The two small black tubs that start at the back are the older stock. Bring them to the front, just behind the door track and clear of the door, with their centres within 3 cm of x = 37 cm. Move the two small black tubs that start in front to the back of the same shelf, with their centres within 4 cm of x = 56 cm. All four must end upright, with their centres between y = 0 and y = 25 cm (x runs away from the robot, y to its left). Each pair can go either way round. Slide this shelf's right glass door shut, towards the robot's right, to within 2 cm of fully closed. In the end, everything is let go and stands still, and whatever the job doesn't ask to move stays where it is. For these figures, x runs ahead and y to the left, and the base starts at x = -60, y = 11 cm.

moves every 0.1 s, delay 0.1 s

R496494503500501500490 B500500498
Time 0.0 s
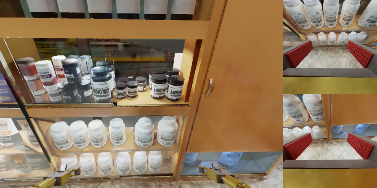C529 R602702381501568573600500498085e606645240 L393705377500568573600498502084e388645237 E500530

R491492503500501500490
R482480507501503500493e496501508
R477470510502505499500e493501513
R471459512503505498500
R468452512503506499500
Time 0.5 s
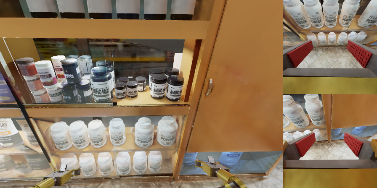C529 R594688385508565575600499491072e600645246 L393705377500569573600498502084e389645236 E500530

R466447509504507500500e475498523
R468444507504507499500e482496525
R472443502504506498500
R475442498504507499500
R479442493504508499500e479491526
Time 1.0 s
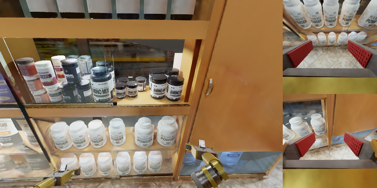C529 R579657388520559578597499476072e585642257 L393705377500569573600498502084e389645236 E500530

R481440489504508500500e486489530
R487440484504507498500
R489442480504507499500
R492450479503506499500e488487526
R495458481503505499500e498487529
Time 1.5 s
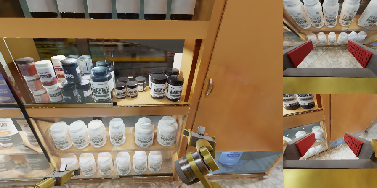C529 R573627380532553579593500463072e574637268 L393705377500569573600498502084e389645236 E500530

R499471486502503499500
R498482490501502500500
R499493495e505496512
Re509498509
hold
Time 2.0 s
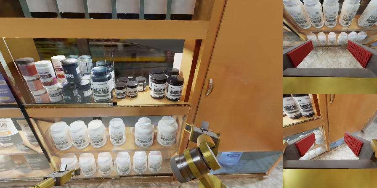C529 R572615374536550579591502458072e573633277 L393705377500569573600498502084e389645236 E500530

R500502500
R500503500
R500502499
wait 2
B504499506
B508499512
B513499517
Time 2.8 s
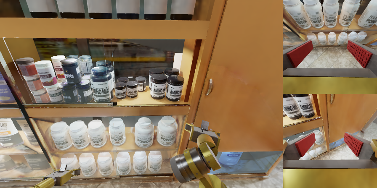C529 R572615374536550579591501458072e573633279 L393705377500569573600498503084e389645236 E500530

B515498519
B516498521
B516497521
B516497521
B517497521
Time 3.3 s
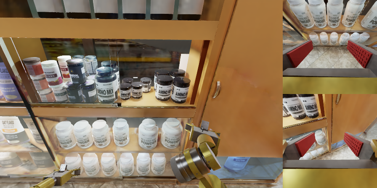C530 R573619374535550579591501458072e575637277 L394709376499569573600498503084e390649235 E500530

B517497522
B517498522
B516498522
B516498522
B516498521
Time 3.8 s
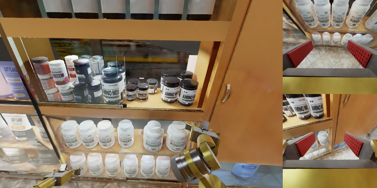C529 R574617375535550579591501459072e577634279 L395707377499569573600498503084e392647236 E500530

B516497521
B516497521
B516497521
B516498522
B516498522
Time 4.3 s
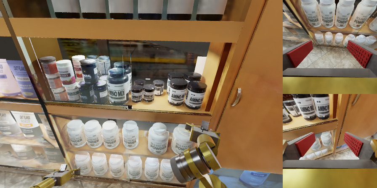C529 R578619374535550579591501458072e580637278 L399709376499569573600498503084e395649235 E500530

B516498522
B516498522
B516498522
B516498521
B516498521
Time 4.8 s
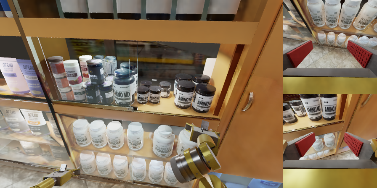C529 R572614376536550579591501458072e574632279 L393705379500569573600498502084e389644238 E500530

B516499521
B517499521
B517499521
B517499522
B517499522
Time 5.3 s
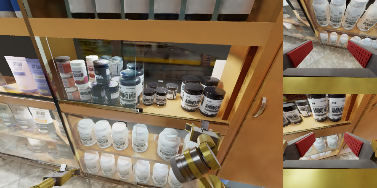C530 R574617375536550579590501457072e575635279 L395707380500569573600498502084e389647239 E500530

B516499522
B516499522
B516499521
B516499521
B516499521
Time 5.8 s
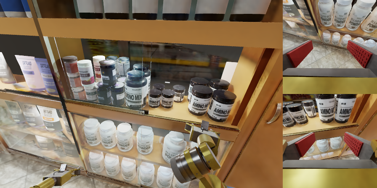C529 R574617375535550579591501459072e576634278 L395707376499569573600498503084e392647235 E500530

B516499522
B517499522
B517499522
B517498522
B517498521
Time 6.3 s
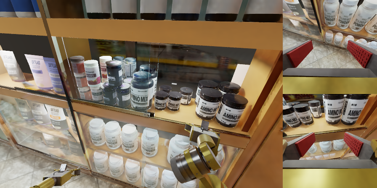C529 R574618375535550579591501459072e576636279 L395709377499569573600498503084e391648236 E500530

B516498521
B516499521
B516499521
B516499522
B517499522
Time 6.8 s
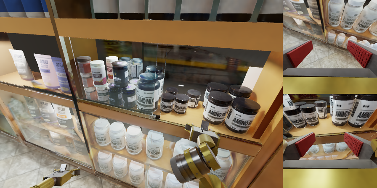C529 R574618374535550579591501459072e576636278 L395709375499569573600498504084e392648234 E500530

B517499522
B517499522
B517499521
B516499521
B516499521
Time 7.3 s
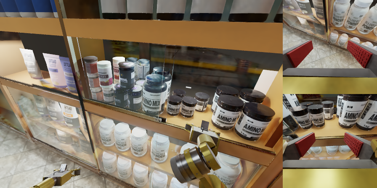C530 R572617376536550579591501458072e573634280 L393707379500569573600498502084e389647238 E500530

B516499521
B516499521
B517498522
B517498522
B517498522
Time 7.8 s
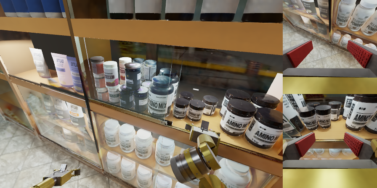C530 R576617378536550579591501458072e577634281 L397707381500569573600498502084e392647240 E500530

B517499522
B516499521
B516499521
B516499521
B512499516
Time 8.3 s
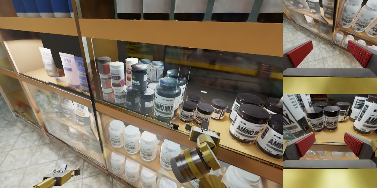C530 R570615372535550579591501458072e572632275 L391705374499569573600498503084e387645233 E500530

B508499510
B504500506
hold
hold
hold
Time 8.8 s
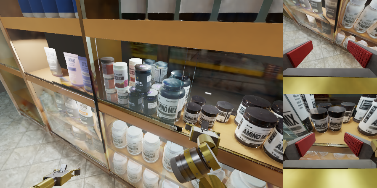C529 R576617377536550579591501458072e578635281 L397707381500569573600498502084e392647240 E495530

hold
hold
E330500
E330500
E375500
E445500
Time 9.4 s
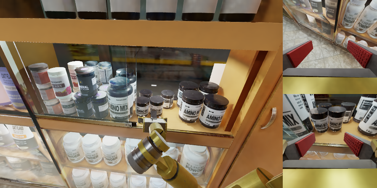C530 R515616389502550587600501497072e553634301 L349707322471569567591498541084e399646191 E475530

E488500
hold
hold
R500500506497502499511
R500499511495505498511
R503496524490509499509e475472529
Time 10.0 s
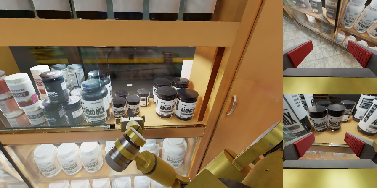C530 R486616392490553584599500512080e536629314 L335706293459569560582498558084e409646173 E466530

R505495534486512499500e472459544
R507487545489512500500
R512487552491512501500
R515489552494510501500e500467543
R515486551498508500500e510470546
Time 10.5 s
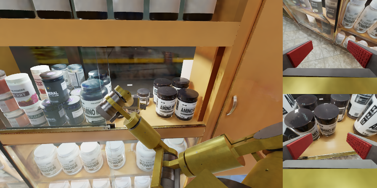C530 R489614415506570571600500492082e527612331 L335706293459569560582498558084e409646173 E466530

R518487553501508500500
R518491552502508500500
R518495550502508499500
R518499549503508499500e517479530
R514506540502506499500e518483526
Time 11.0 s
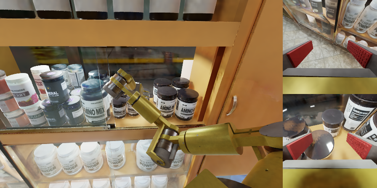C530 R497610440516568571598500478082e531600346 L335706293459569560582498558084e409646173 E466530

R513510532500505499500
R508513520498504500500
R505514511498503500500
R502508505
R501501501e504499504
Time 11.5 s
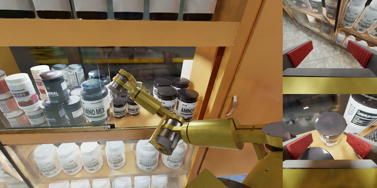C530 R502616452521569569596499471082e535595353 L335706293459569560582498558084e409646173 E466530

Re504499504
hold
hold
hold
R502503503500501501500
R503506507
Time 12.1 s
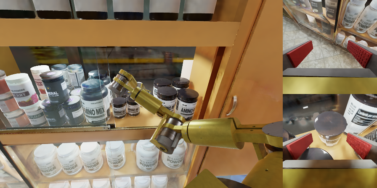C530 R502617453521569569596500470082e536594355 L335706293459569560582498558084e409646173 E466530

R504507509
R505508510
R504506509
R503504507e508497507
R501502503500500500480e507498506
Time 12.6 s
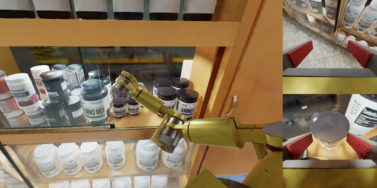C530 R504620457521569569595500470082e538594356 L335706293459569560582498558084e409646173 E466530

R501500501501500500480
R501500500500500500483
R501500500500500500483
R500499500500500500483
R503496496500502500490
R506492491500504500490
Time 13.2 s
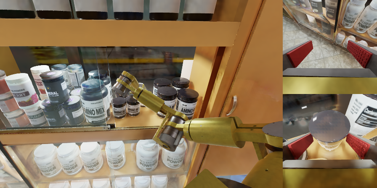C530 R505620457522569569595500469081e539594357 L335706293459569560582498558084e409646173 E466530

R510487480500505500490
R513483471500506500490
R510485468
R507486468500499500490
R505492467500496500490e509517498
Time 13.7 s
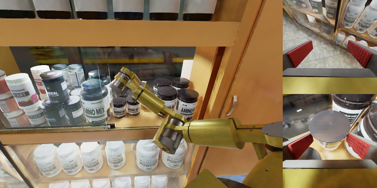C530 R511611443527569567593501463081e539597355 L335706293459569560582498558084e409646173 E466530

R503497466500495500490e511518497
R502503467500494500490
R500507467500494500490
R502513465500493500490
R502518464500492500490
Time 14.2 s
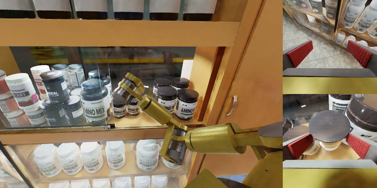C530 R511613424518569570596501474081e543608351 L335706293459569560582498558084e409646173 E466530

R507518469500492500490
R512516474500492500490
R510512483499495500490
R507509490499497500490
R503504496
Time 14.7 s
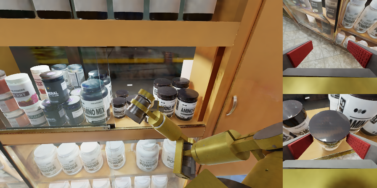C530 R515620412511569571599501484081e550619346 L335706293459569560582498558084e409646173 E466530

hold
hold
hold
hold
R500500500500500500514
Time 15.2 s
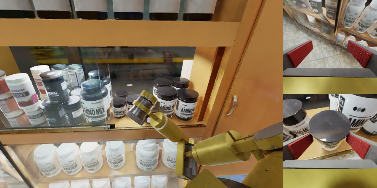C530 R516621412510569571599501485081e551620345 L335706293459569560582498558084e409646173 E466530

hold
hold
hold
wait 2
R500501498
R500502496500499499500
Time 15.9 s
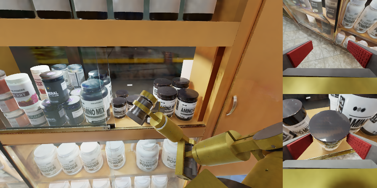C530 R516620412510569572599501485082e551620346 L335706293459569560582498558084e409646173 E466530

R499497493
R499491491
R496484494500498500500
R493479497499496500500
R488479503498492501500e488488504
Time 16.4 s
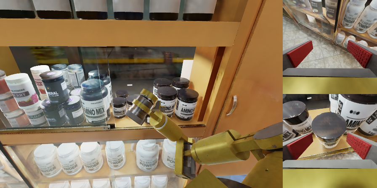C530 R515615408509570571599499489082e549617347 L335706293459569560582498558084e409646173 E466530

R484480507499489501500e491489504
R480486515499485501500
R475491523500481500500
R474497527501480500500
R474501529500479500500
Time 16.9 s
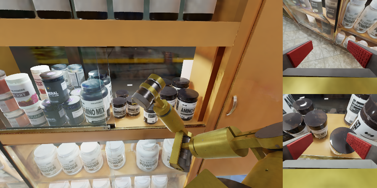C530 R501609417485570569598500522082e550613351 L335706293459569560582498558084e409646173 E466530

R478508525499480500500
R482513522499482500500e522505505
R490519514499485500500
R497522507499488500500
R502520502499492499500
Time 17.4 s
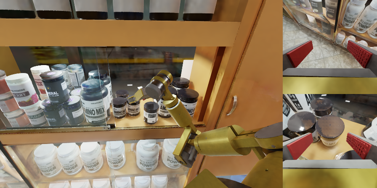C530 R493615427463571560585500552082e561615354 L335706293459569560582498558084e409646173 E466530

R504516499499495500500e531502507
R502509500e524498508
R503504501
hold
hold
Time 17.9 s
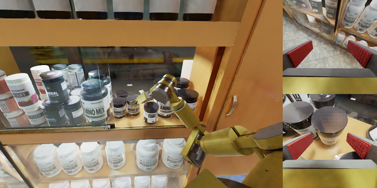C530 R494619428461571558583500556082e570616356 L335706293459569560582498558084e409646173 E466530

hold
R496501505
R492501510
R493500511e506489511
R494500510e510487512
R499500506500500499481
R500500501500500499481
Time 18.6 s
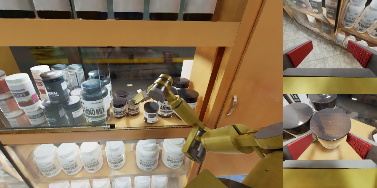C530 R490621432460572558583501556080e571613358 L335706293459569560582498558084e409646173 E466530

R500500500500500500485
R500499500500500500487
R500500500500500500487
R500500500500500500487
R502497505
R505494510
R509495519501501500490
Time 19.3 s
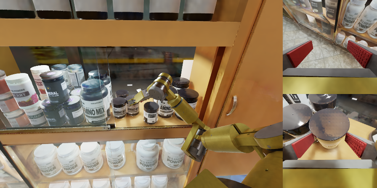C530 R491620433461572557583500556077e571611359 L335706293459569560582498558084e409646173 E466530

R511496527501502500490e517484513
R510499538500502500490e518477517
R510500547500502499490
R504500547500503500490
R496499544500503500490
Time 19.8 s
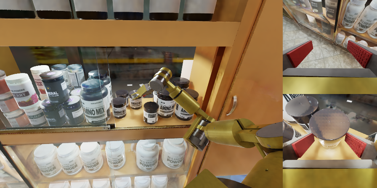C530 R495620452463572559584500554076e576603365 L335706293459569560582498558084e409646173 E466530

R492500533e499471514
R489501523e502473513
R493505515
R494506509500499500490
R497504504
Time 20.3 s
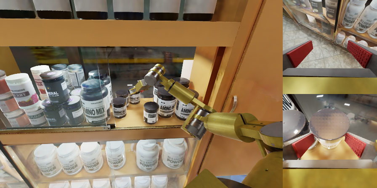C530 R490620466463571560585500553076e574592370 L335706293459569560582498558084e409646173 E466530

Re504495503
Re504495503
hold
hold
hold
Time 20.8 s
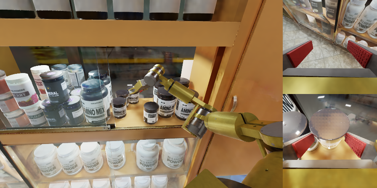C530 R489620466462571559585500553076e575591371 L335706293459569560582498558084e409646173 E466530

R500500499500500500514
R500500500500500500508
R500500500500500500507
hold
hold
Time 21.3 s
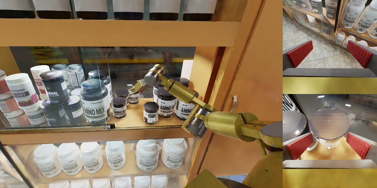C530 R489621466463571559585500553082e575591371 L335706293459569560582498558084e409646173 E466530

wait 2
R503496496
R505492493
R504494487
R502495481e515500501
R498496470500498501500e517503500
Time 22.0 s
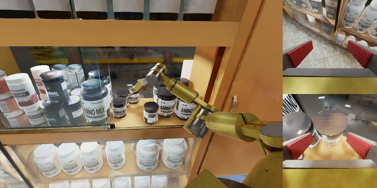C530 R491617462462571559585500553082e577592371 L335706293459569560582498558084e409646173 E466530

R496494461501497501500
R493495455501497500500
R490494452501496500500
R485494452500495500500
R483495454499495500500
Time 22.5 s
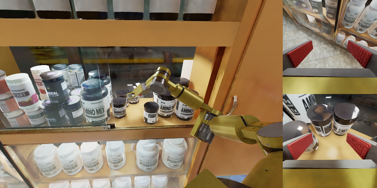C530 R487614437459570558581500558082e581597369 L335706293459569560582498558084e409646173 E466530

R479500460500496500500
R477505467500496499500
R476511477
R475513485
R480512491
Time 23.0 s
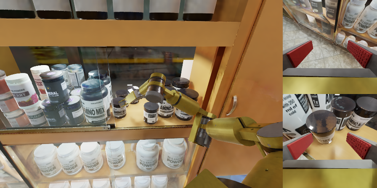C530 R475617421456571555578500562082e575600367 L335706293459569560582498558084e409646173 E466530

R485510496499500500500
R493505499
R498501499
Re496503498
hold
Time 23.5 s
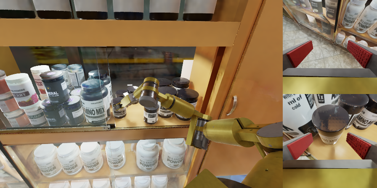C530 R471620420456571555578500562082e571601366 L335706293459569560582498558084e409646173 E466530

hold
hold
hold
R499500504
R497500508
R496500510
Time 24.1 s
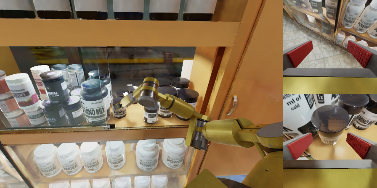C530 R471621421457572555578500562082e570602366 L335706293459569560582498558084e409646173 E466530

R495500510
R495500508
R495500505
R497500502500500500481
R499500501500500500481
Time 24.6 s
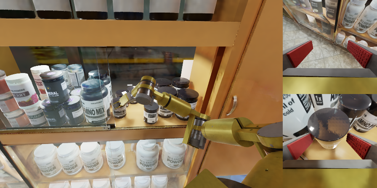C530 R469621425457572554578500562080e568600366 L335706293459569560582498558084e409646173 E466530

R500500501500500500485
R500500500500500500485
R500500500500500500485
R505497500500503500490
R511495501500505500490
R520496503500510500490
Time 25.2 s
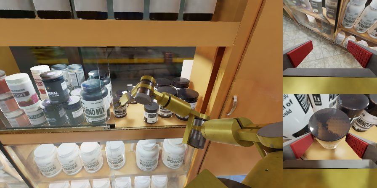C530 R471621425459572556581500559078e568600366 L335706293459569560582498558084e409646173 E466530

R528496505500514500490
R533498510500517500490
R536500515500520500490
R535501520500521500490
R534501524500521500490
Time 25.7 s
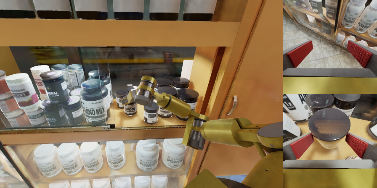C530 R489620433481572567596500527078e566600366 L335706293459569560582498558084e409646173 E466530

R533500527500521499490
R533499530500521500490e484494499
R529498533500520500490e484491499
R525500534500518500490
R518502530500513500490
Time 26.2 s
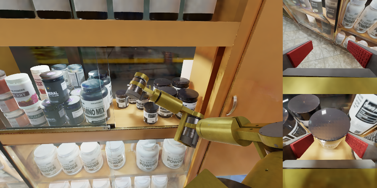C530 R505620448505572569600500492078e560597366 L335706293459569560582498558084e409646173 E466530

R512505525500509500490
R507504517500506500490
R504504511500503500490
R501502505
hold
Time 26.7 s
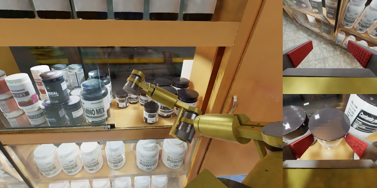C530 R509621458514571569598500480078e557592367 L335706293459569560582498558084e409646173 E466530

hold
hold
R500500500500501500514
R500500500500501500506
R500500500500500500506
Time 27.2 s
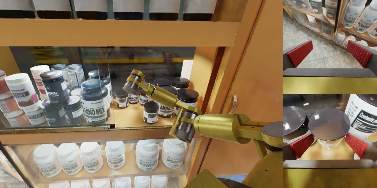C530 R509621458514571569598501479080e556592367 L335706293459569560582498558084e409646173 E466530

hold
hold
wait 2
R499496496
R499493492
R495495490500499500500
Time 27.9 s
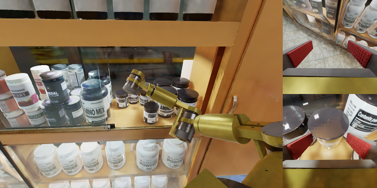C530 R509620457515572568598500479082e556592366 L335706293459569560582498558084e409646173 E466530

R492497488500497499500
R481500483500493499500
R472501481501490500500
R463503481501487500500
R457503482500484500500
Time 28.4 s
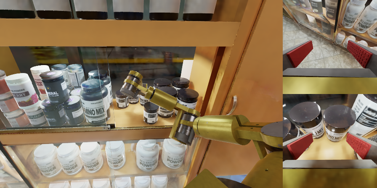C530 R499618449506571570600500491082e555594365 L335706293459569560582498558084e409646173 E466530

R455503486500484500500
R455503490500484500500
R459502498500486500500
R464502505500490500500e488496497
R476501507500494500500e489496497
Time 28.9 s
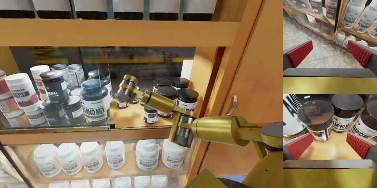C530 R474621445485571569598499521082e551595364 L335706293459569560582498558084e409646173 E466530

R484500506500496501500
R493501503
R499500501
hold
hold
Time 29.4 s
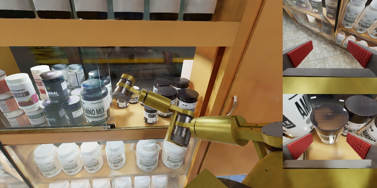C530 R470621446482571568597500525082e549593363 L335706293459569560582498558084e409646173 E466530

hold
R498500507
R495499514
R496498514
R497499511
R499500506500500500481
R500499501500500500481
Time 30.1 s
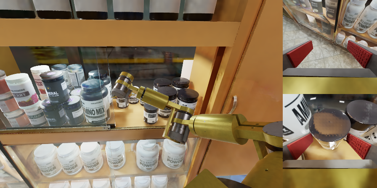C530 R468621452482571568597500525080e547590364 L335706293459569560582498558084e409646173 E466530

R500500500500500500484
R500500500500500500484
R500500500500500500484
R502497495
R503494489
R508495479500499500490
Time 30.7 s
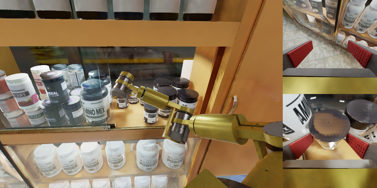C530 R469620449482571568597500525080e548591363 L335706293459569560582498558084e409646173 E466530

R512497470
R516501462500499500490
R519503456
R520503455500498499490
R519501455
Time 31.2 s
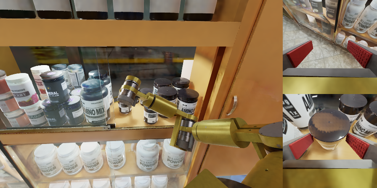C530 R478619428481571568596500528080e553601361 L335706293459569560582498558084e409646173 E466530

R514501462e501521488
R510504468e497519487
R506506477
R503508487
R501505495
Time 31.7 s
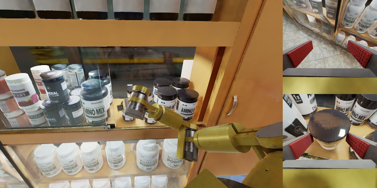C530 R483620414481571568596499528080e555608357 L335706293459569560582498558084e409646173 E466530

hold
hold
hold
R500500500500500501514
R500500500500501500505
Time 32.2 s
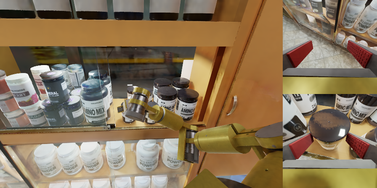C530 R483621413480571568596500528080e555610357 L335706293459569560582498558084e409646173 E466530

hold
hold
hold
hold
R500501498500500501500
R501502496
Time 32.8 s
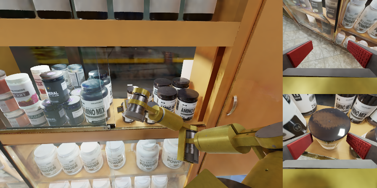C530 R483620413480571568596500527082e555610356 L335706293459569560582498558084e409646173 E466530

R503499491
R504494487
R501495485504503502500
R498497483509506503500
R495499475515507503500
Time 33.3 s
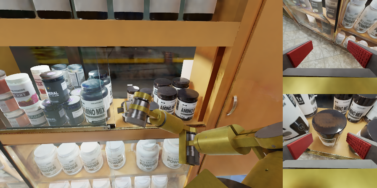C530 R484618407482565574597501522082e553614352 L335706293459569560582498558084e409646173 E466530

R493497470520508503500e485529465
R489499469521504503460e491533462
R488499471523502504460
R482497477524499503460
R478498482524498503460e512535448
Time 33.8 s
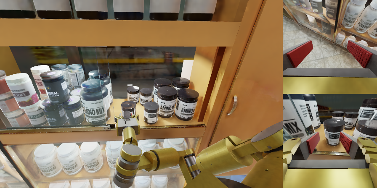C530 R479615394485530594599502515043e551627337 L335706293459569560582498558084e409646173 E466530

R475498489524499503468e509521467
R472498493523499503482
R472496496522499503500
R473495497520499503500e491501489
R480497501514499501500e492503485
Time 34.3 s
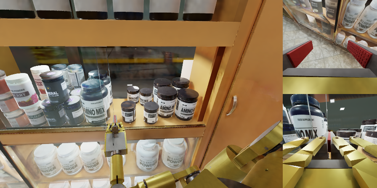C530 R462611389481482597598502520000e552635324 L335706293459569560582498558084e409646173 E466530

R487500505509500501500
R491500509505500501500
R494500512
R497500507e500504490
R499499502e501505488
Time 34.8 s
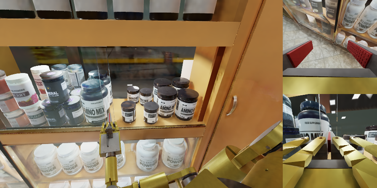C530 R458611393481473594598501520000e549635321 L335706293459569560582498558084e409646173 E466530

R502501501
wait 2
R500500501
hold
R500500502
R500500502e501504489
R500500502e502505487
R501501502
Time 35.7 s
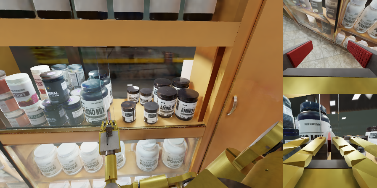C530 R458612394481474595598501520000e549636318 L335706293459569560582498558084e409646173 E466530

R500500503
R500500503
R500500502
R500500502e500502495
R500500503e500502494
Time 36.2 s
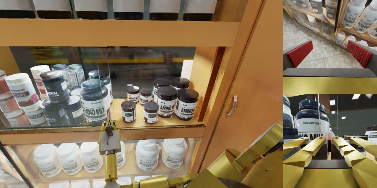C530 R458612395481474595598501520000e549637316 L335706293459569560582498558084e409646173 E466530

R501501502
R500500500
hold
R501500499
hold
hold
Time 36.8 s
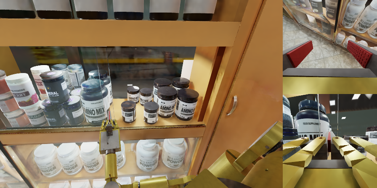C530 R458612395481474595598501520000e550637315 L335706293459569560582498558084e409646173 E466530

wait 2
R500500502
R499500504
R504500503
R509500501501500500500
R516501501503500500500
R523501502503501501500
R530501503504501501500
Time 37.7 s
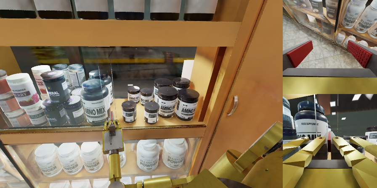C530 R464612396481471594598501520000e556639316 L335706293459569560582498558084e409646173 E466530

R535501503505500500500
R536502503504501500500e534510495
R534502503503501501500e530509491
R529503502503501500500
R523502502
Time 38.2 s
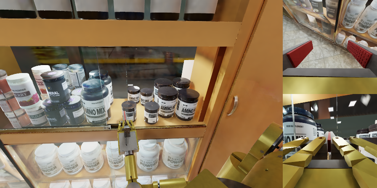C530 R479612396482464592598501520000e570643316 L335706293459569560582498558084e409646173 E466530

R516501502501500500500
R511501502
R506501501e504502494
R503500501e500502494
R502501501
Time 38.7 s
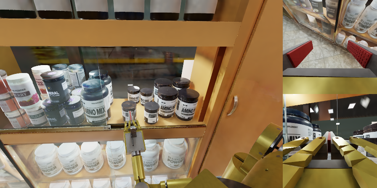C530 R485612397482462591598500520000e577644316 L335706293459569560582498558084e409646173 E466530

hold
hold
R505500501501501500500
R510500502
R518501502502500501500
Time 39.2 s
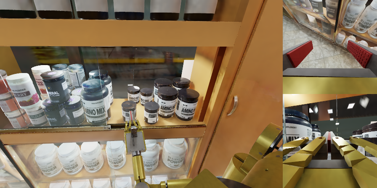C530 R487612397482462591598501519000e578644315 L335706293459569560582498558084e409646173 E466530

R525501502503500501500
R533501503503501500500
R538501504503501500500
R541500504503501500500
R541501503503501500500
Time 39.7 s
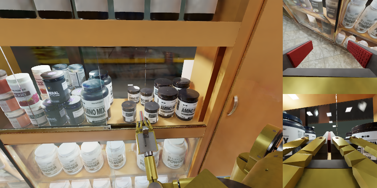C530 R505612398484456588598501519000e594642317 L335706293459569560582498558084e409646173 E466530

R541501503
R541501504502501500500
R539501504
R536502503502501500500
R530502502
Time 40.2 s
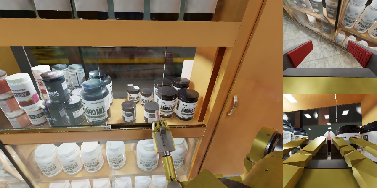C530 R526612399486452587598502517000e611638318 L335706293459569560582498557084e409646173 E466530

R524501503
R518501502
R512501501501500500500
R506501501
R502500501e501501496
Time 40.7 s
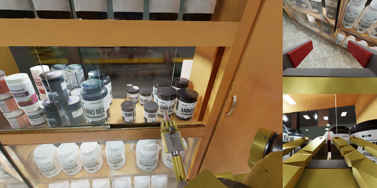C530 R534612400486451586599502517000e618634319 L335706293459569560582498558084e409646173 E466530

hold
hold
hold
hold
R505501501
R509500502
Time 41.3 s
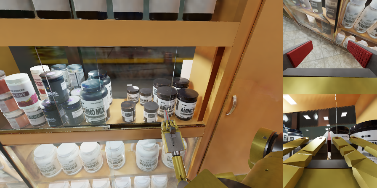C530 R535612400486451586598501517000e620634318 L335706293459569560582498558084e409646173 E466530

R516500502
R521501502501501500500
R528501503
R534500503
R536501503
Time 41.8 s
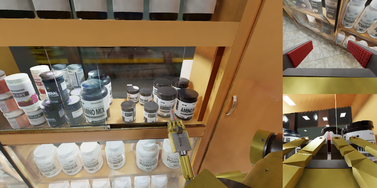C530 R548612401487450586599502516000e628628319 L335706293459569560582498558084e409646173 E466530

R537501503500501499500
R537501503
R537502503
R537502503
R537501503500501500500
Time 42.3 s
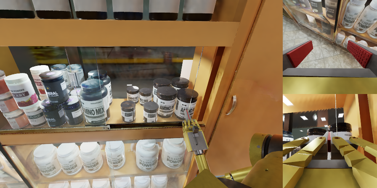C530 R568612402487450586599502515000e641616320 L335706293459569560582498558084e409646173 E466530

R536501503
R536501503
R533501503
R531502502500501499500
R525501502
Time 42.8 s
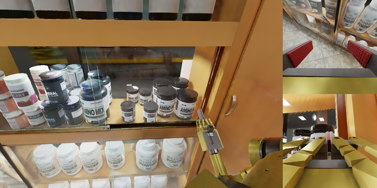C530 R587612404489449586599502514000e649605321 L335706293459569560582498558084e409646173 E466530

R520501502
R515501501
R510501501
R504501501
hold
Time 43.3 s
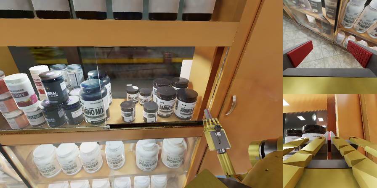C530 R594612404489449585599502514000e652601321 L335706293459569560582498558084e409646173 E466530

hold
hold
R501501494499501499500
R500501487
R496500473
R493500462
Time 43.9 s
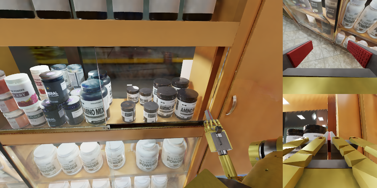C530 R593612399489450586599500513000e653601319 L335706292459569560582498558084e409646173 E466530

R489502461500500500540
R486502462500500500540
R488500472500500500540
R492500482500500501540
R497501492500500501540
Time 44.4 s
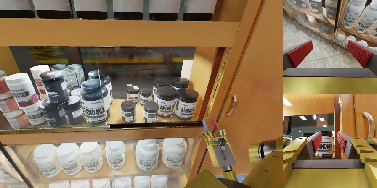C530 R588613382489450586599500513047e653606311 L335706293459569560582498558084e409646173 E466530

R500500499500500500531
R500500500500500500515
hold
hold
hold
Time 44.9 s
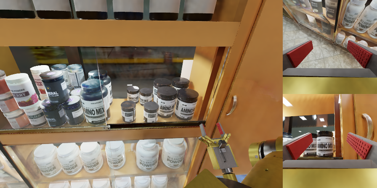C530 R588613381489450586599500513083e652607310 L335706293459569560582498558084e409646173 E466530

hold
hold
hold
hold
hold
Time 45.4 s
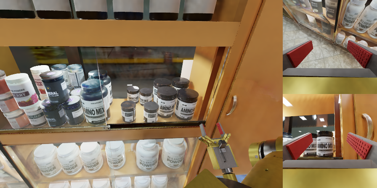C530 R588613381489450586599500513083e652607310 L335706293459569560582498558084e409646173 E466530

hold
hold
hold
hold
hold
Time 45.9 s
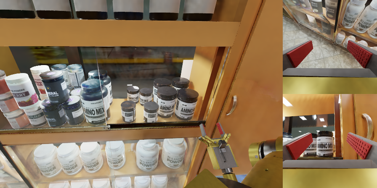C530 R588613381489450586599500513083e652607310 L335706293459569560582498558084e409646173 E466530

done
